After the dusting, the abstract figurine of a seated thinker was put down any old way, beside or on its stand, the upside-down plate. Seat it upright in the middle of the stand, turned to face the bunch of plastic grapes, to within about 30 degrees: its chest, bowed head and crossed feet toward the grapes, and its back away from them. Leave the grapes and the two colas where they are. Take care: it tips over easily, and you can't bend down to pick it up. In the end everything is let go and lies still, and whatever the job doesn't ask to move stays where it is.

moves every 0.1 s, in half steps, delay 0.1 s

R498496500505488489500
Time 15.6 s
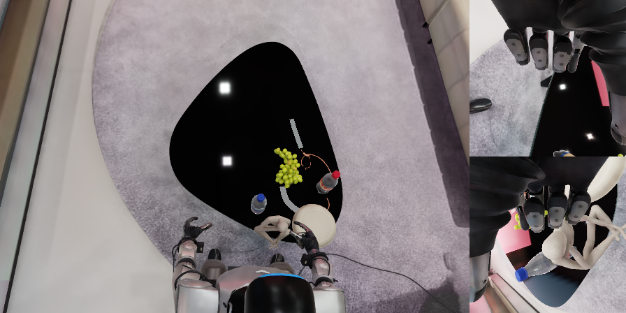C570 R549788284429488569466420450071e560731230 L467795291569532565436568535075e463724244

R498494502509478481500
R494490503514468472500
R497490504516466470500
R499492504518466469500
R495490509518464471500
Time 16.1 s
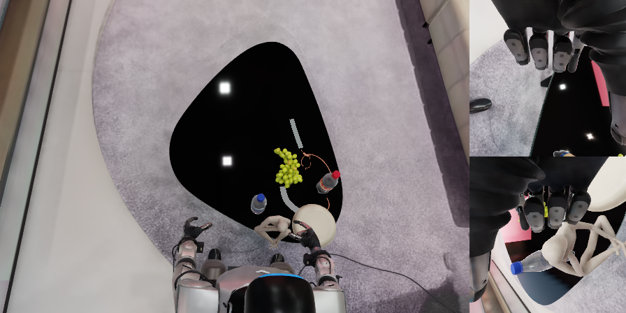C570 R548787284415496553464431437071e562730232 L467795291569532565436568535075e463724244

R499492504516466470500
R500494502516466470500
R497492504518466469500
R497494504518464469500
R500496502516466470500
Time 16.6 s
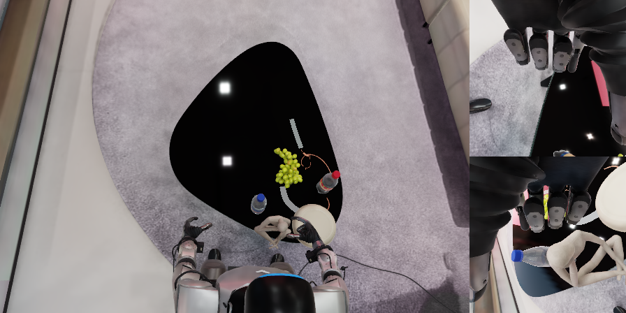C570 R547786284405511530469447421071e565728235 L467795291569532565436568535075e463724244

R495494507516464472500
R497496506516466470500
R495496507516466470500
R495494509518466471500
R499496510518466469500
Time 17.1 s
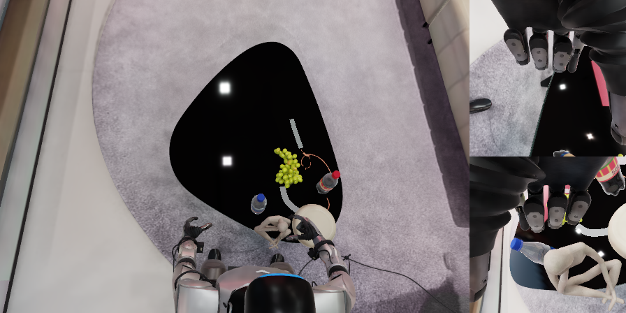C570 R546786285405530507481461410071e568727237 L467795291569532565436568535075e463724244

R499498510518466469500
R497498510518466469500
R497500510516466472500
R499500510518466469500
R499500510518466469500
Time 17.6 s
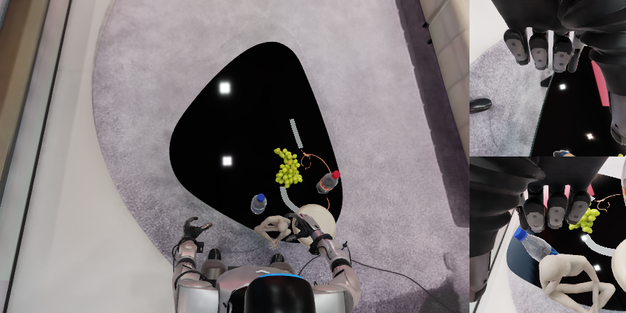C570 R545787285414550488499474403071e571725240 L467795291569532565436568535075e463724244

R500500512518468469500
R500500514518468471500
R500500514518468471500
R502502514518466469500
R500502514518466469500
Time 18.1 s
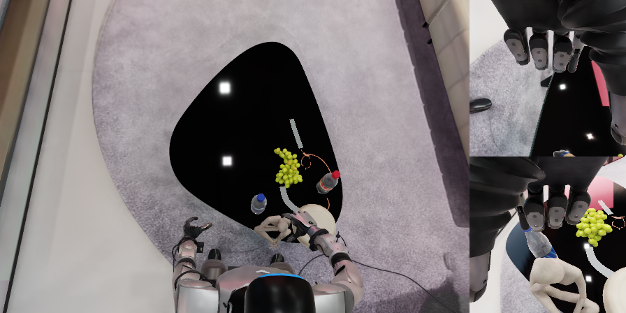C570 R545788286431568475519483403071e572723242 L467795291569532565436568535075e463724244

R500502514520466469500
R500502514520468469500
R500504516520468471500
R500504518520468471500
R500506516520468469500
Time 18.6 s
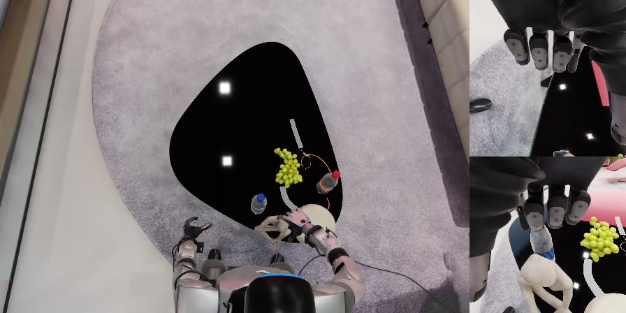C570 R544790286455584469540488409071e572723244 L467795291569532565436568535075e463724244

R496504517520466471500
R496504519520466471500
R496506519518466471500
R494508517518466471500
R494508517518466471500
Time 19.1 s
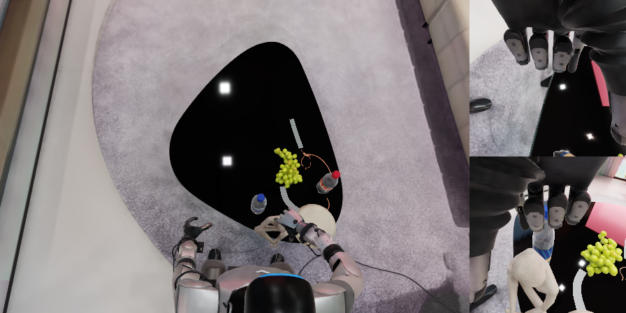C570 R543793287482594471559487421071e571722247 L467795291569532565436568535075e463724244

R494508517520466471500
R496508519520466471500
R496508519521468473500
R496510519519470473500
R500506516515480480500
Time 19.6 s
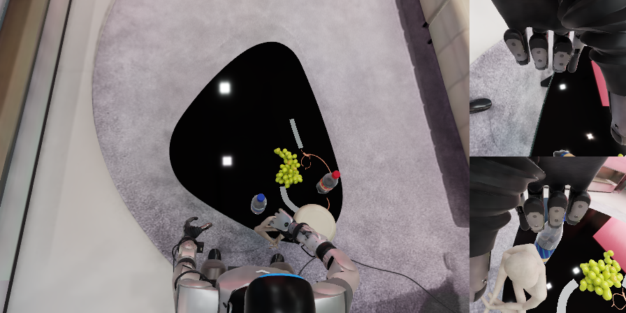C570 R542796288508598481574481436071e568723249 L467795291569532565436568535075e463724244

R500506518513480480500
R502506518515478478500
R500506518513478480500
R504502516511488488500
R502496516505496495500
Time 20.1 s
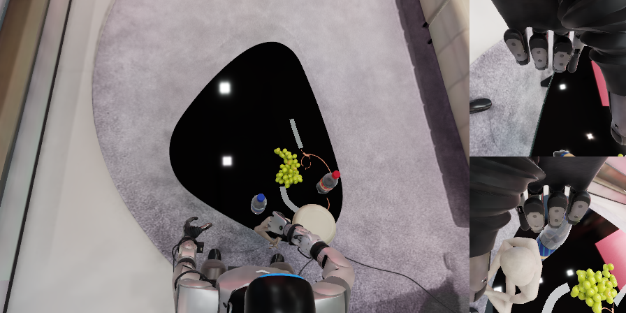C570 R542799288523597490580475446071e566724251 L467795291569532565436568535075e463724244

R500494516
R500492514
R500494514
R500492514
R500494512
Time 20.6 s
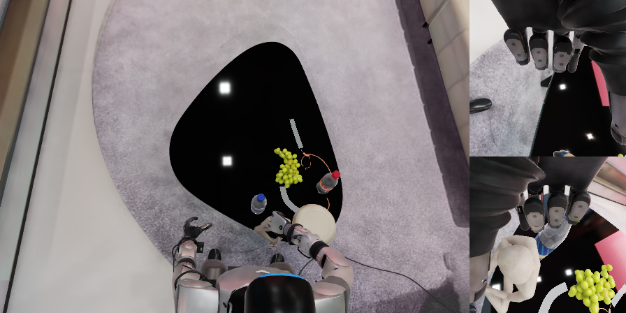C570 R542799290524597491580475446071e565724251 L467795291569532565436568535075e463724244

R501496508
R501498506
hold
hold
hold
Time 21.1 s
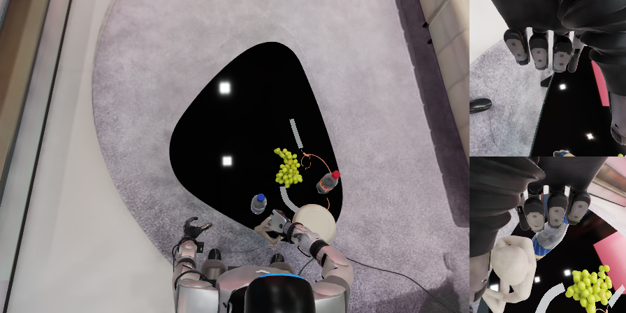C570 R542798290524597491580475445071e565724251 L467795291569532565436568535075e463724244

hold
R502512500502500500493
R502520498502500500493
R508524499
R510522497500500498494
R510520497500500498494
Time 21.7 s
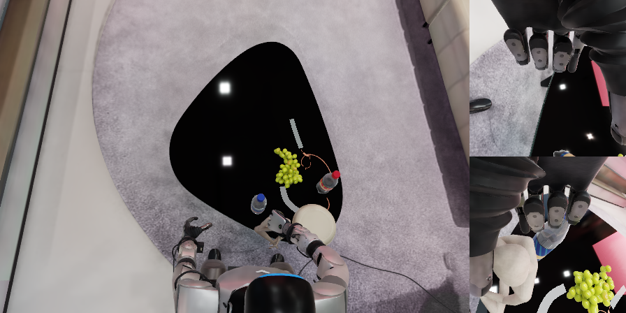C570 R542801290523597492580476445063e561725252 L467795291569532565436568535075e463724244

R510520497
R508514497
R512514498
R510514499
R508512497499500496481
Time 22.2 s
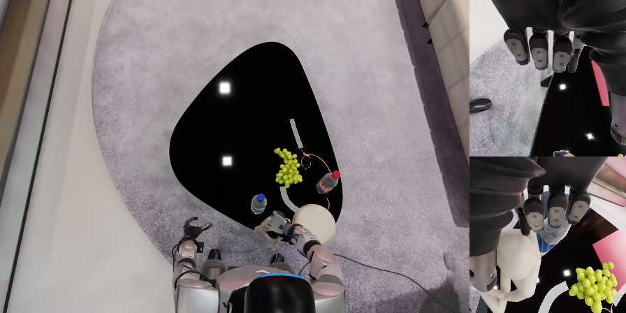C570 R541804291522597492580478445061e556726253 L467795291569532565436568535075e463724244

R510508497499500496481
R510502497499500496493
R510502499
hold
R499504494
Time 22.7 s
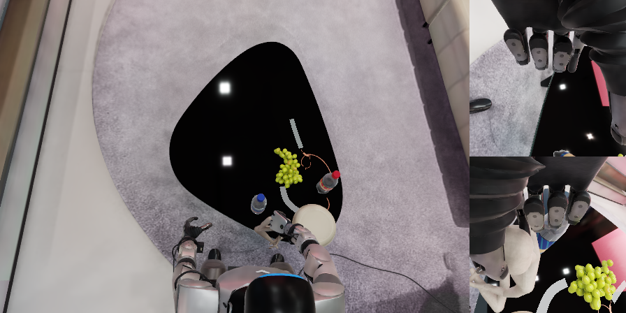C570 R542805290524597492579476444042e553726254 L467795291569532565436568535075e463724244

R502502498500498500490
R502500498500498500490
hold
R496498501
R496502499
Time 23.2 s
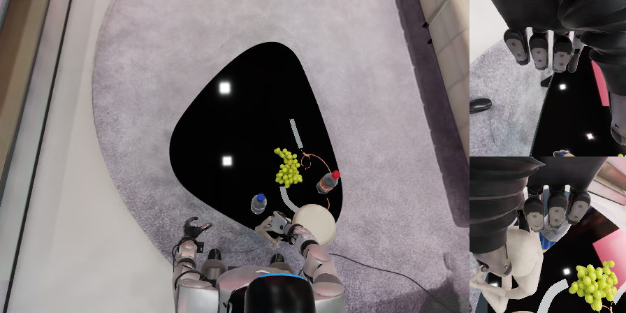C570 R543805290524597492580476445035e553726254 L467795291569532565436568535075e463724244

hold
R506502499
hold
hold
hold
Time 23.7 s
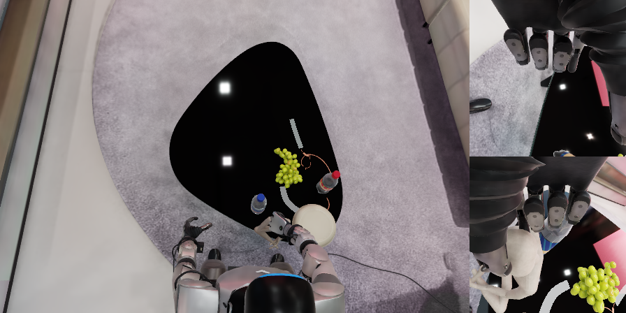C570 R543806290524597492580476445035e552726254 L467795291569532565436568535075e463724244

hold
R500498502500500500491
R500498500500500500491
R500498500500500500469
R496500499500500502469
R496502497500500502469
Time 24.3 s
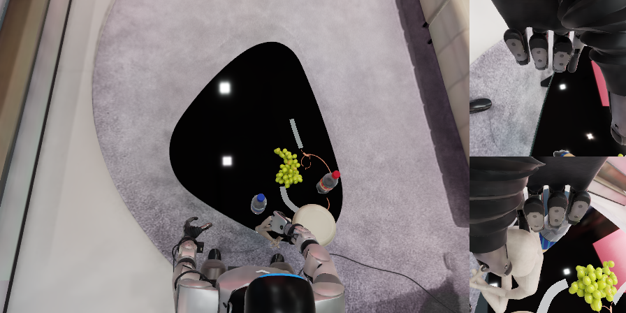C570 R543805290524597492580475445035e553726254 L467795291569532565436568535075e463724244

hold
hold
R500498500
R500496500
R500492502
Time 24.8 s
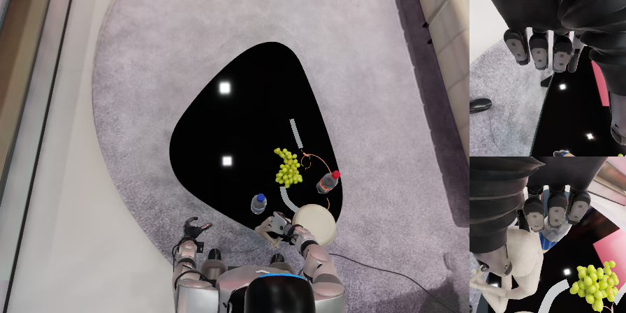C570 R544805290524597492580475445035e554726254 L467795291569532565436568535075e463724244

R496492501
R496490501
R492490499
R496492499
R492496499
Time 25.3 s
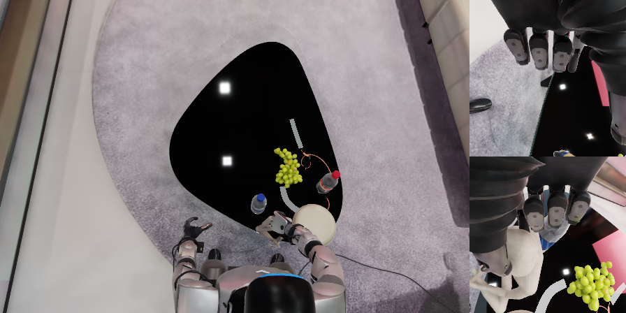C570 R544803290525597493580475445035e558726253 L467795291569532565436568535075e463724244

R496498499
hold
hold
hold
hold
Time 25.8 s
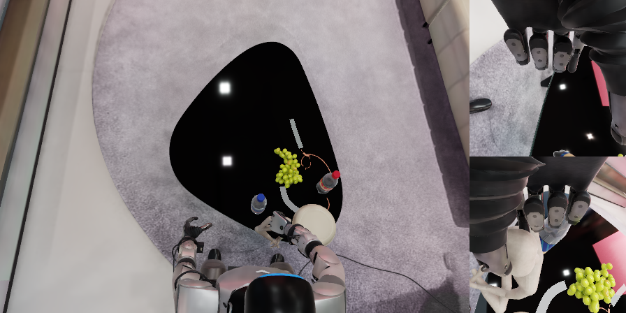C570 R543803290524597493580475446035e560726252 L467795291569532565436568535075e463724244

hold
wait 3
R504488501
R506478501
R512466502502512500490
R506462503502522502490
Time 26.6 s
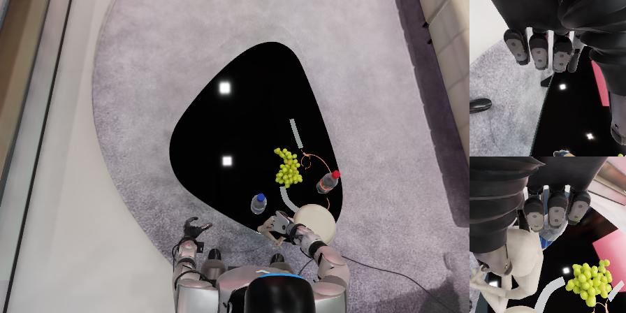C570 R546800290526596492579474444035e564725251 L467795291569532565436568535075e463724244

R507460505503534504490
R516462512503540504490
R524470513503544504490
R530476512503546504490
R532486512504546501490
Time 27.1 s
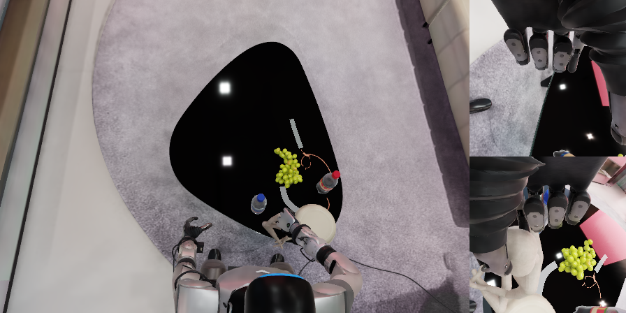C570 R550794289522596484560474424035e570723246 L467795291569532565436568535075e463724244

R536490513504546501490
R540494513504546501490
R540494511502546502490
R540494511502548502490
R544496510502548500490
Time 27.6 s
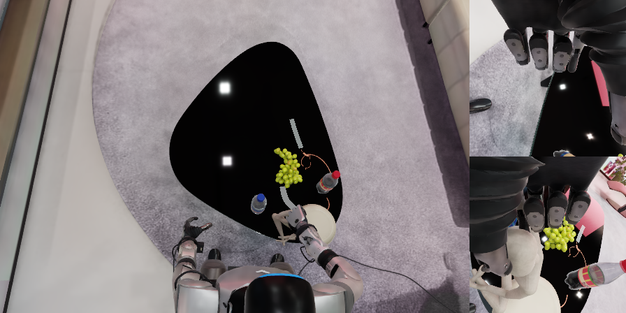C570 R558793291514597479532475408035e571724243 L467795291569532565436568535075e463724244

R545498508502548500490
R547498508502548500490
R547498508502548500490
R545498506502546500490
R545498504502546500490
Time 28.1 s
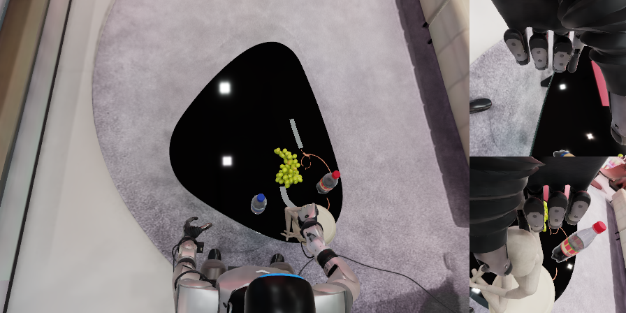C570 R567793292506597475499475403035e569725243 L467795291569532565436568535075e463724244

R545498504502548498490
R543500504500548498490
R537498505502544500490
R531496506502530498490
R527498506502528498490
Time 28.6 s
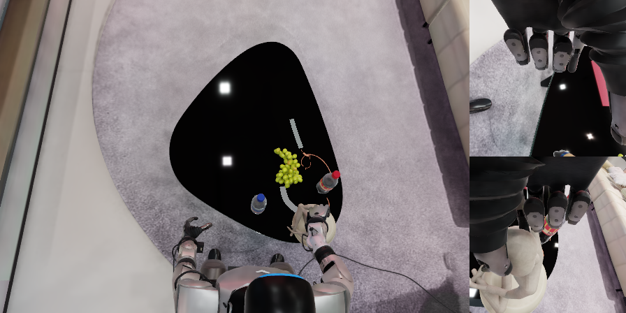C570 R573794291498597474471475408034e566726245 L467795291569532565436568535075e463724244

R521498507502526498490
R521500505502528500490
R519498504502520498490
R517500506502522498490
R517500506502526498490
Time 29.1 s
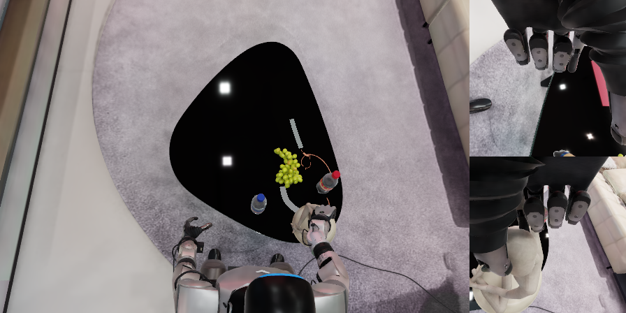C570 R577794292493597475455474415034e564726247 L467795291569532565436568535075e463724244

R521500505502528498490
R518500502499518496490
R512498502499508496490
R505498505
R503496508
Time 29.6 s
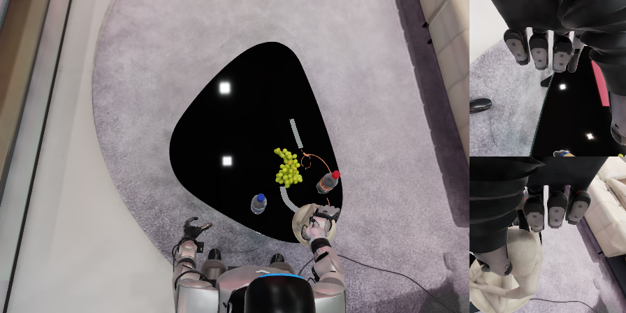C570 R579795291489596475443474422034e561726251 L467795291569532565436568535075e463724244

R503496508
R501496508
R501496506
R500498502
hold
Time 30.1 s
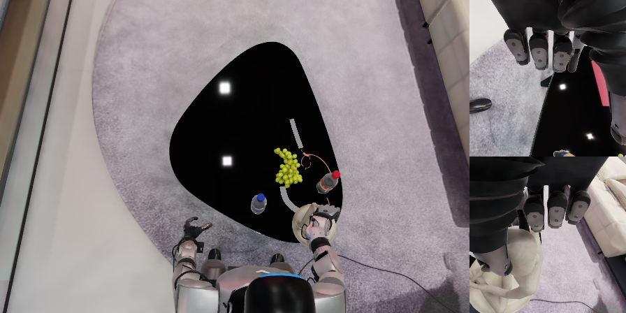C570 R579795292490596476443474422034e561726251 L467795291569532565436568535075e463724244

hold
hold
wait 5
R506508499500500502490
R510516501
R508516501
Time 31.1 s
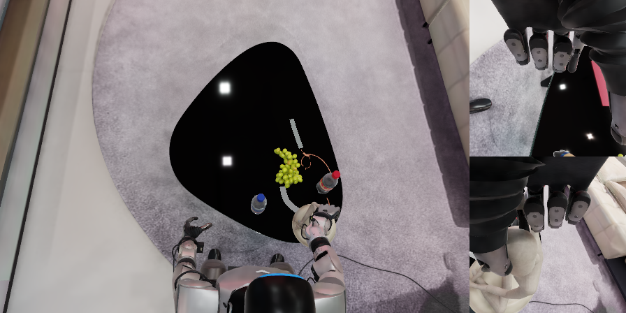C570 R580795293491597477444476420034e560726252 L467795291569532565436568535075e463724244

R504514497
R501508496501504504523
R500504498501504504523
R498502500501502504516
hold
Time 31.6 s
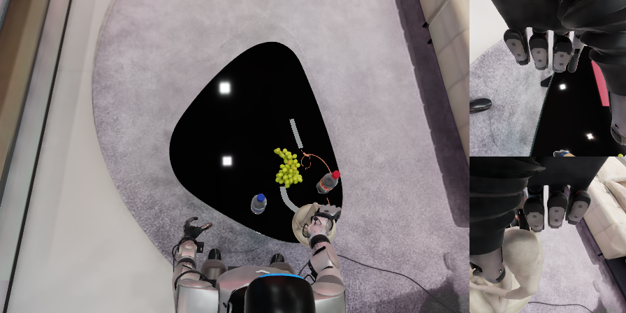C570 R581797293490597477444475421050e559725254 L467795291569532565436568535075e463724244

hold
hold
hold
R500490500500500500519
R500482500500500500519
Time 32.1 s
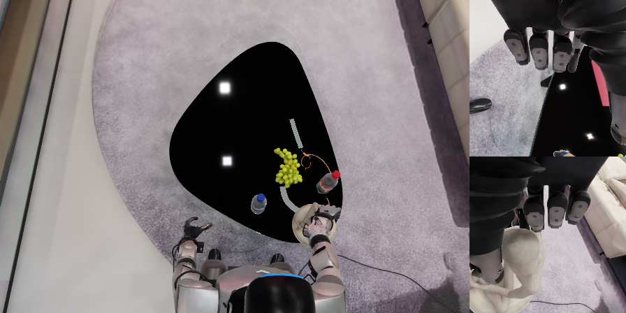C570 R581797292489596476443474422060e560725253 L467795291569532565436568535075e463724244

R495474505499484496509
R491474505499470494500
R491476505499456490500
R491478505499454490500
R489486506499452490500
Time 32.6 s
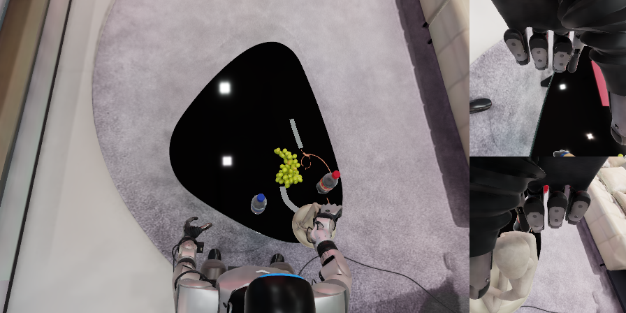C570 R581792293498597474458476413068e567725247 L467795291569532565436568535075e463724244

R490492503499452490500
R490498499497452490500
R494500499496452488500
R492502497496452488500
R494500497496454488500
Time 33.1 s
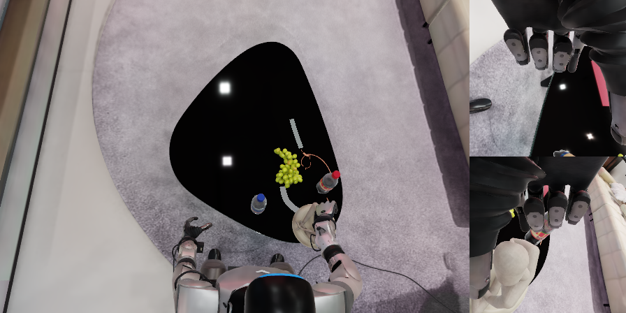C570 R581790294514596475488477404068e572723245 L467795291569532565436568535075e463724244

R496500497497454490500
R496500497497454490500
R496502497497454490500
R494500499497454490500
R496498501498454488500
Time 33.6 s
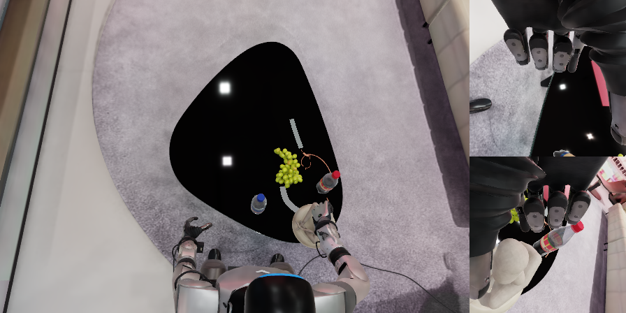C570 R580790293528594480518474405068e575720244 L467795291569532565436568535075e463724244

R498498500498454488500
R494500499499454490500
R498498498496454488500
R502500498496454488500
R502500498496454488500
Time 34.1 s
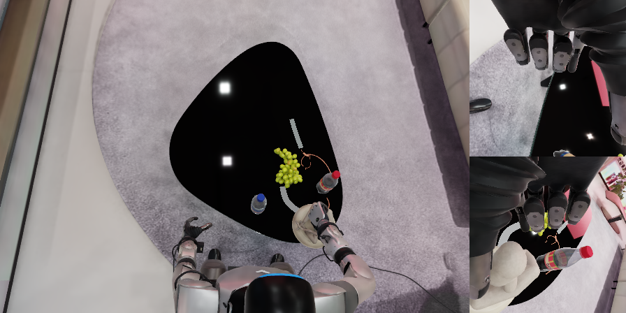C570 R579790294540591491547471417068e577718245 L467795291569532565436568535075e463724244

R501502496496456488500
R504500497498456486500
R503506496496456486500
R505510495496456486500
R505516495496458488500
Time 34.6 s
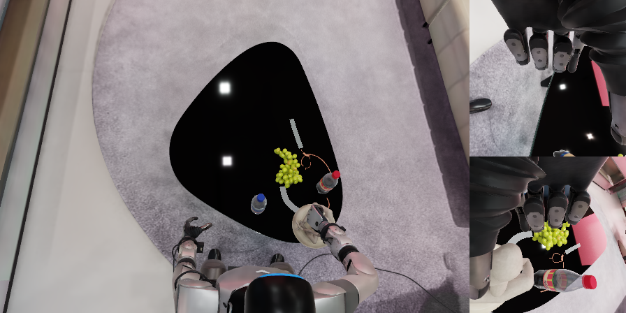C570 R578790294547588505570466437068e578717247 L467795291569532565436568535075e463724244

R503518496497462490500
R503518496499470490500
R508516497499478490500
R506516497499482492500e480508519
R508516499499484494500
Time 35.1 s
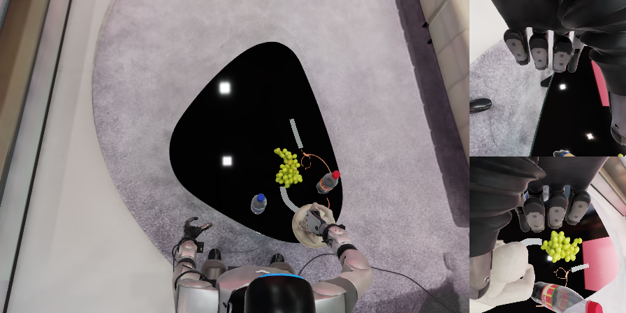C570 R577794294550585515581460456068e575718249 L467795291569532565436568535075e463724244

R509514495499490496500
R509508495
R512500498
R504500497
R506500497
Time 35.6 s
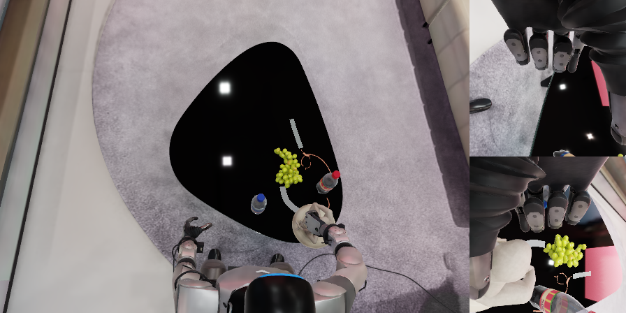C570 R578795294550585517582459460068e572719251 L467795291569532565436568535075e463724244

R506500499
R506500499
R504502497
hold
hold
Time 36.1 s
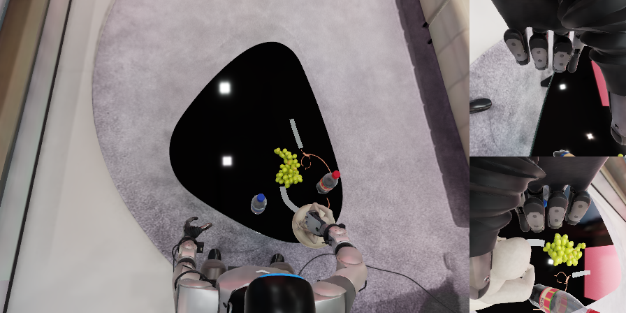C570 R579795294551584517582459459068e572719251 L467795291569532565436568535075e463724244

hold
hold
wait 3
R504502501500504500491
R510504501500506500491
R510504503500506500500
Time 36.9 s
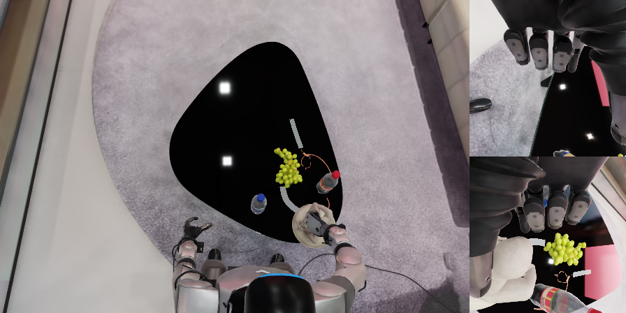C570 R579796294551585517581459458063e571720252 L467795291569532565436568535075e463724244

R514504502500506500493
R514504502500506500493
R516500502500504498482
R514498502500502498486
R508496503500502498494
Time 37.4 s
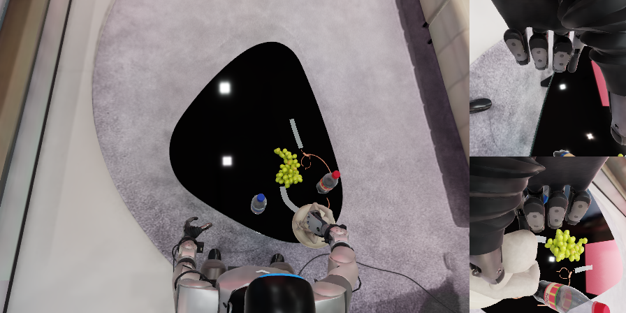C570 R580797294551585514580460457046e568722252 L467795291569532565436568535075e463724244

R507496505
R503496506
R499498504
R501498504502500500490
R502498502500500500490
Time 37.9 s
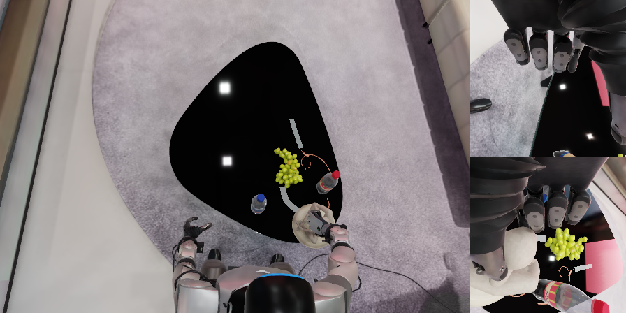C570 R581797294551585514580459456039e568722252 L467795291569532565436568535075e463724244

R504498501500500500495
hold
R502498502
hold
hold
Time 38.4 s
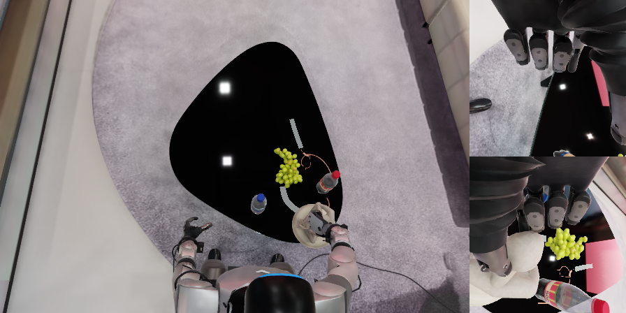C570 R581797294551585514580459456035e568722253 L467795291569532565436568535075e463724244

hold
hold
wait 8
R502500500500500498504
hold
hold
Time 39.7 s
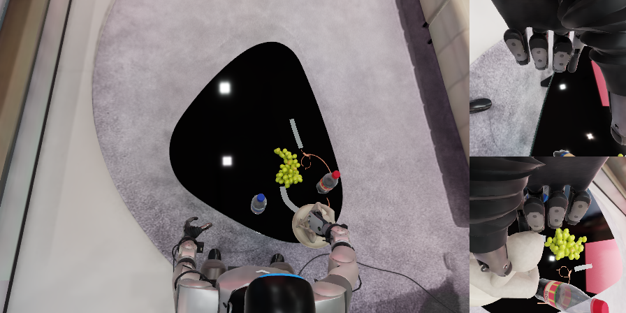C570 R581797294551585514580459456035e568722253 L467795291569532565436568535075e463724244

hold
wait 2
R500500500500500500505
R500500500500500500505
hold
hold
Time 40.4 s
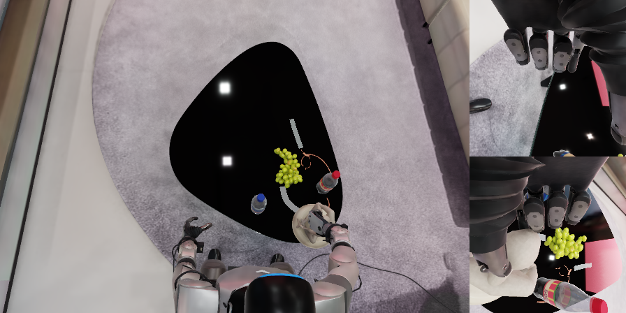C570 R581796294552584514580459456036e568722253 L467795291569532565436568535075e463724244

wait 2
R500500498497490494506
R501500496496482488506
R501500496494474483507
R499502496493470481506
R497502496494478487500
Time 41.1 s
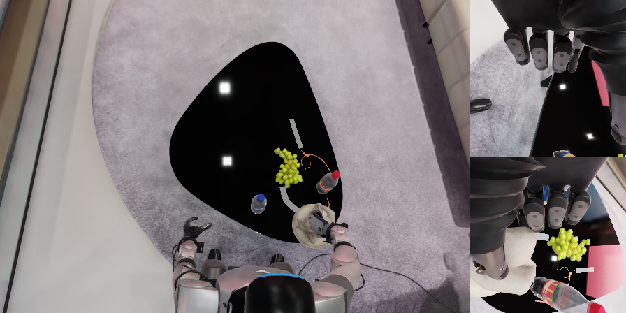C570 R582796294556581518580453464043e569721253 L467795291569532565436568535075e463724244

R499502496497490494500
hold
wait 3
R498502498
R498502498500498500492
R498502498500500498492
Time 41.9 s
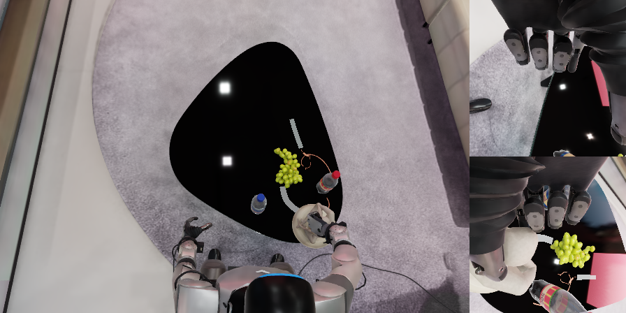C570 R582796294557579521581449470044e570720253 L467795291569532565436568535075e463724244

hold
R498502498
hold
hold
R500500498498500500495
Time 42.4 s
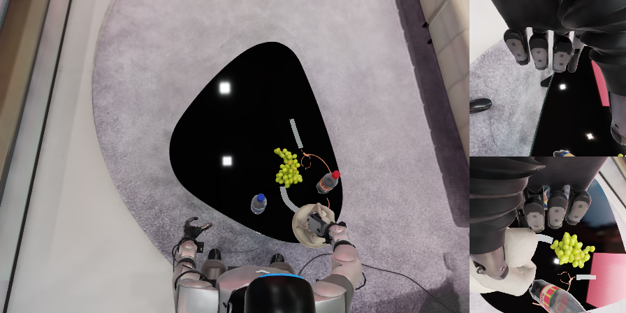C570 R581796294558579521581449470041e570720253 L467795291569532565436568535075e463724244

R500500500500500500495
hold
hold
hold
hold
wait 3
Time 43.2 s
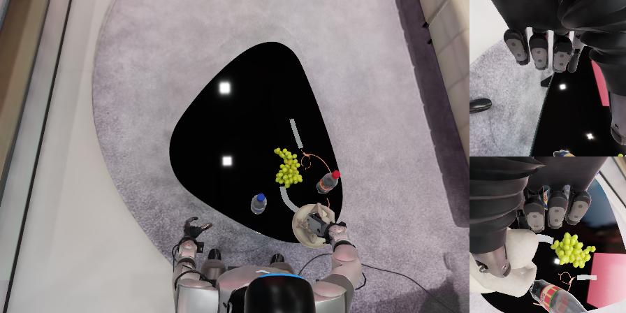C570 R581796294558579520581449470037e570720253 L467795291569532565436568535075e463724244

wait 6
R500500500500500500491
R500500500500500500491
R500500498498500500469
R500500498498500500469
R498500498498500500469
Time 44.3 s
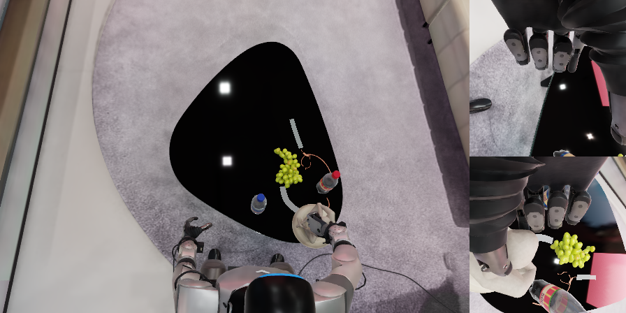C570 R581796294558579520581449470034e570720253 L467795291569532565436568535075e463724244

hold
hold
R502498500
R502496500
R500494500
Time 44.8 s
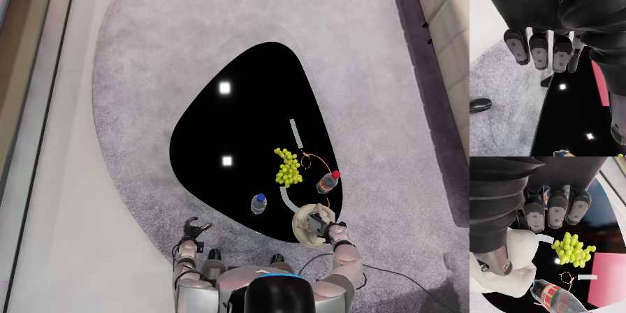C570 R582796293558579519581448471034e571720253 L467795291569532565436568535075e463724244

R498492502
R499490504
R499488504
R497492504
R497496504e501492510
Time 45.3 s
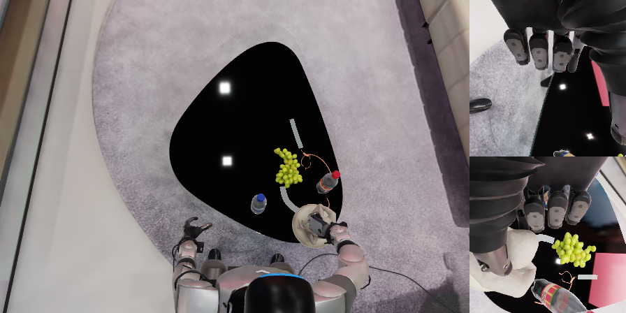C570 R582795293558579519580448471034e573718253 L467795291569532565436568535075e463724244

R497498504e497496510
R496500503
R496500503
R499498504
hold
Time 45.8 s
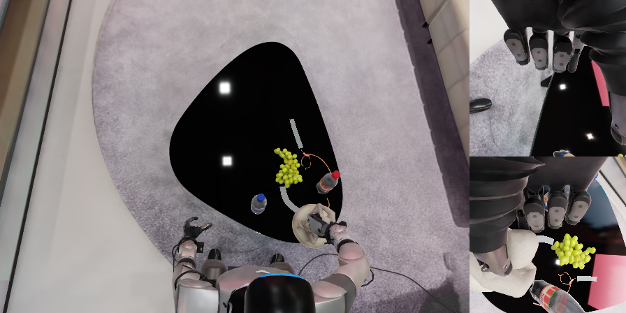C570 R581794293558579520581448472034e574717254 L467795291569532565436568535075e463724244

hold
hold
hold
hold
hold
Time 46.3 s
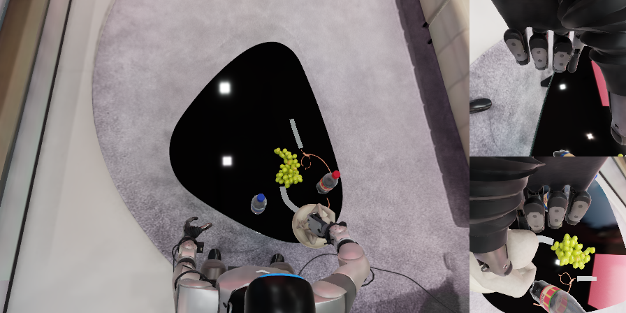C570 R581795293558579520581448472034e574717254 L467795291569532565436568535075e463724244

hold
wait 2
R502496500500506500490
R502494500500514500490
R502494500500530500490
R500498500500540502490
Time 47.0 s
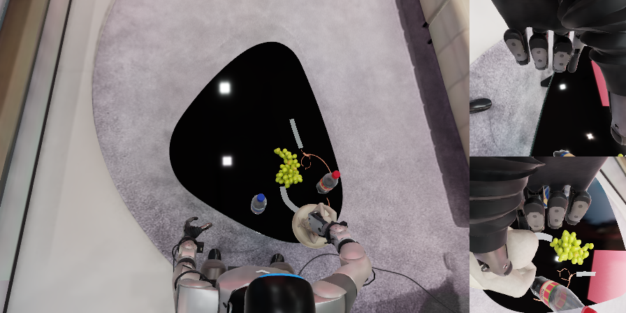C570 R582793294560578516578448465034e575716254 L467795291569532565436568535075e463724244

R502498502500546502490
R504498501502548502490
R502500500500548502490
R500502500500548502490
R500504498500548502490
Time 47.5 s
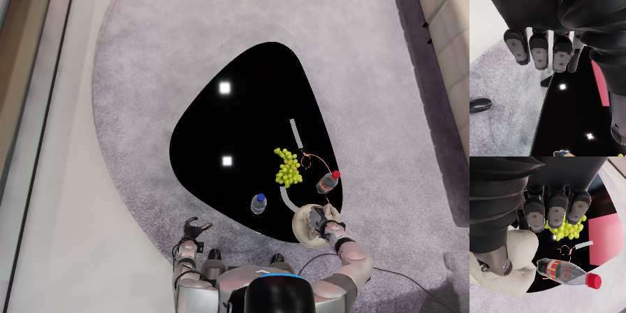C570 R583793295562578496561448440034e574716254 L467795291569532565436568535075e463724244

R500504498500548502490
R502504498500548502490
R502504498500548502490
R508506497500550500490
R506508497500550502490
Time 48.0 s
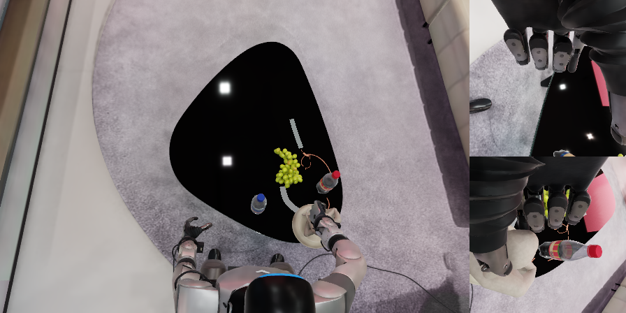C570 R583793295557579476537449422034e571718255 L467795291569532565436568535075e463724244

R503508496500534502490
R506504497500516500490
R504500499
hold
hold
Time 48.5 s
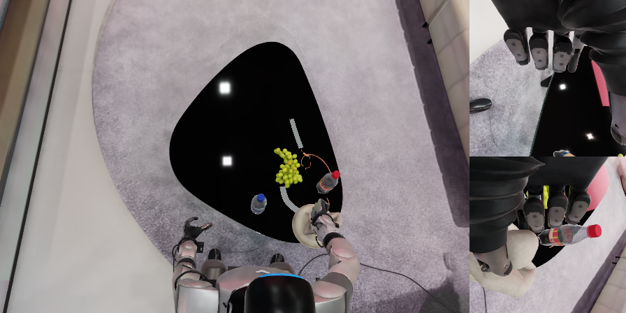C570 R584794295553579468525449418034e568720256 L467795291569532565436568535075e463724244

hold
R498504498
R498508498
R499510496
R499512494
R499510494
R501510494
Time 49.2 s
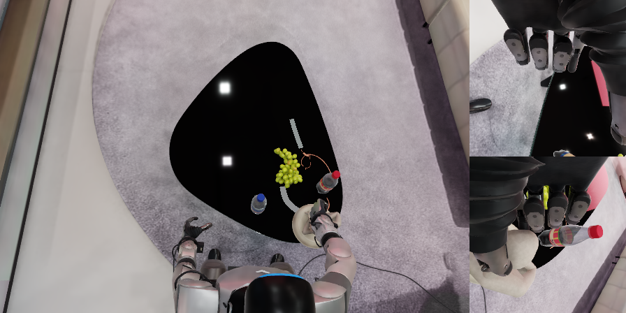C570 R583795295552579468525450417034e566720257 L467795291569532565436568535075e463724244

R503506494498500498514
R503504494
R501502496498500500496
R501502496498500500490
R501502496
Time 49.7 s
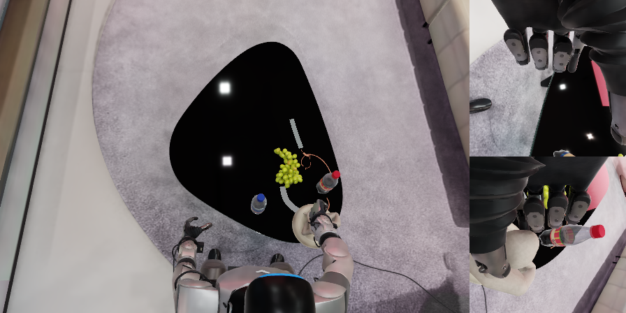C570 R583796295552579468525450417034e565721257 L467795291569532565436568535075e463724244

R499502496
R499502496
hold
R500502498498498500506
R500502498498500500506
hold
R496502499
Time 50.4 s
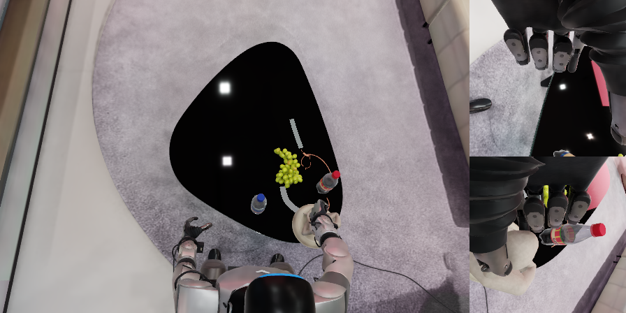C570 R584796294552579467525449418034e564721257 L467795291569532565436568535075e463724244

R496502499
R496502499500498500508
R498500498500500500508
hold
R503498504
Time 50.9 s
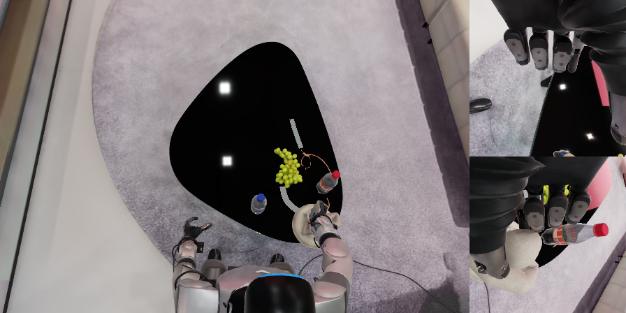C570 R583797294552578467525448418040e564721257 L467795291569532565436568535075e463724244

R506498503
R504498503
R503498504500500500512
R500498502500500500512
R500498502500500500506
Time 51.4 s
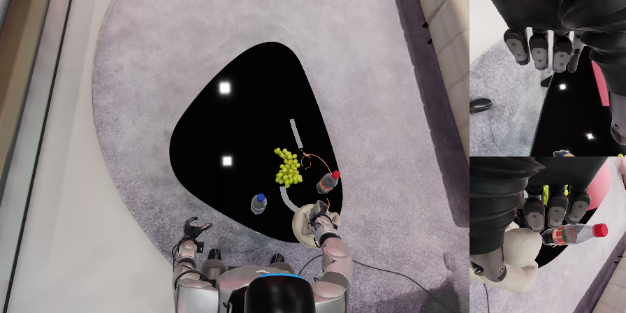C570 R584796294552578467525449418050e564721257 L467795291569532565436568535075e463724244

hold
hold
hold
R495490505500500500505
R491482505500500500505
R481474509500498502507
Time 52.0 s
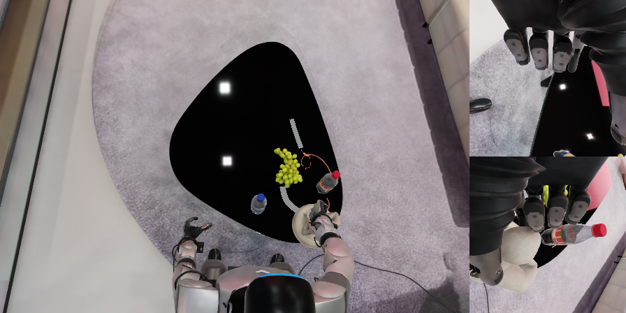C570 R584795294553578466524448418053e567720257 L467795291569532565436568535075e463724244

R481468507502498502505
R479462507502498502507
R476458505502500502506
R476452501502500502507
R474448500503500504505
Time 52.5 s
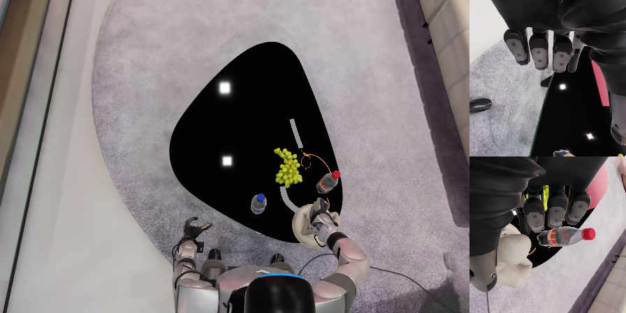C570 R581787294553578466524448418063e575715255 L467795291569532565436568535075e463724244

R480442499502500502506
R478438499503498504505
R484458500
R486478502
R489494506
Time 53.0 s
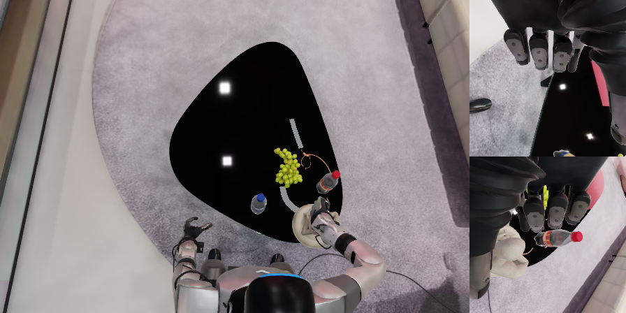C570 R579778293553578467525448419068e581709253 L467795291569532565436568535075e463724244

R495494507
R497496506
R497496506
R497496504
hold
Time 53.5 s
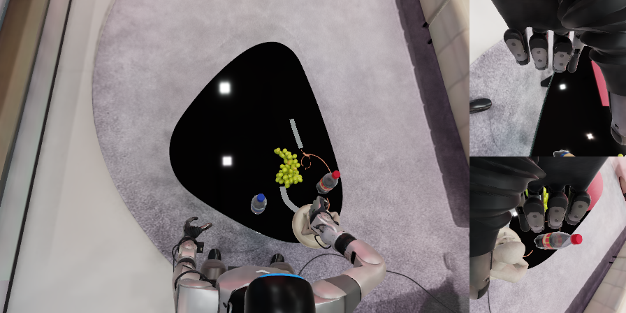C570 R578777293553578467525448418068e581709253 L467795291569532565436568535075e463724244

hold
hold
hold
hold
hold
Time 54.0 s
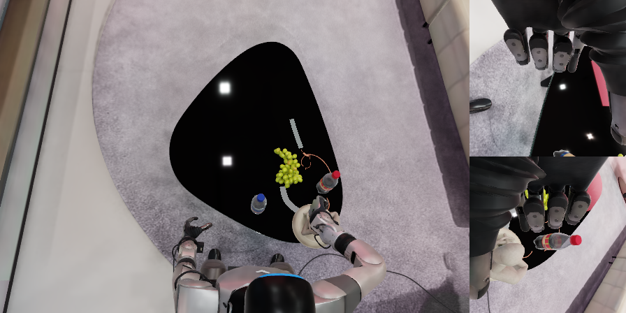C570 R578777294553578467525449418068e581709253 L467795291569532565436568535075e463724244

hold
hold
hold
hold
hold
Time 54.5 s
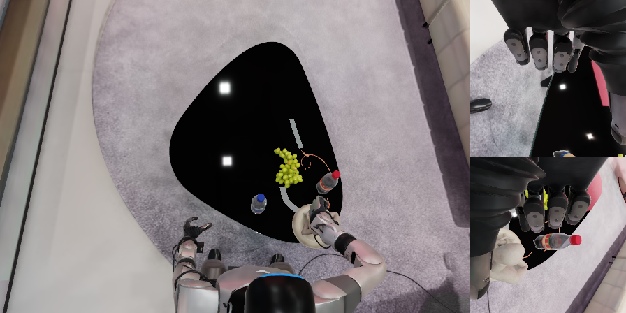C570 R578777294553578467525449418068e581709253 L467795291569532565436568535075e463724244

hold
hold
hold
hold
hold
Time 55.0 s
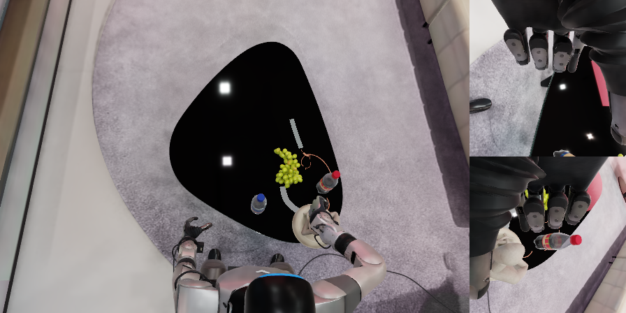C570 R578777293553578467525449418068e581709253 L467795291569532565436568535075e463724244

done
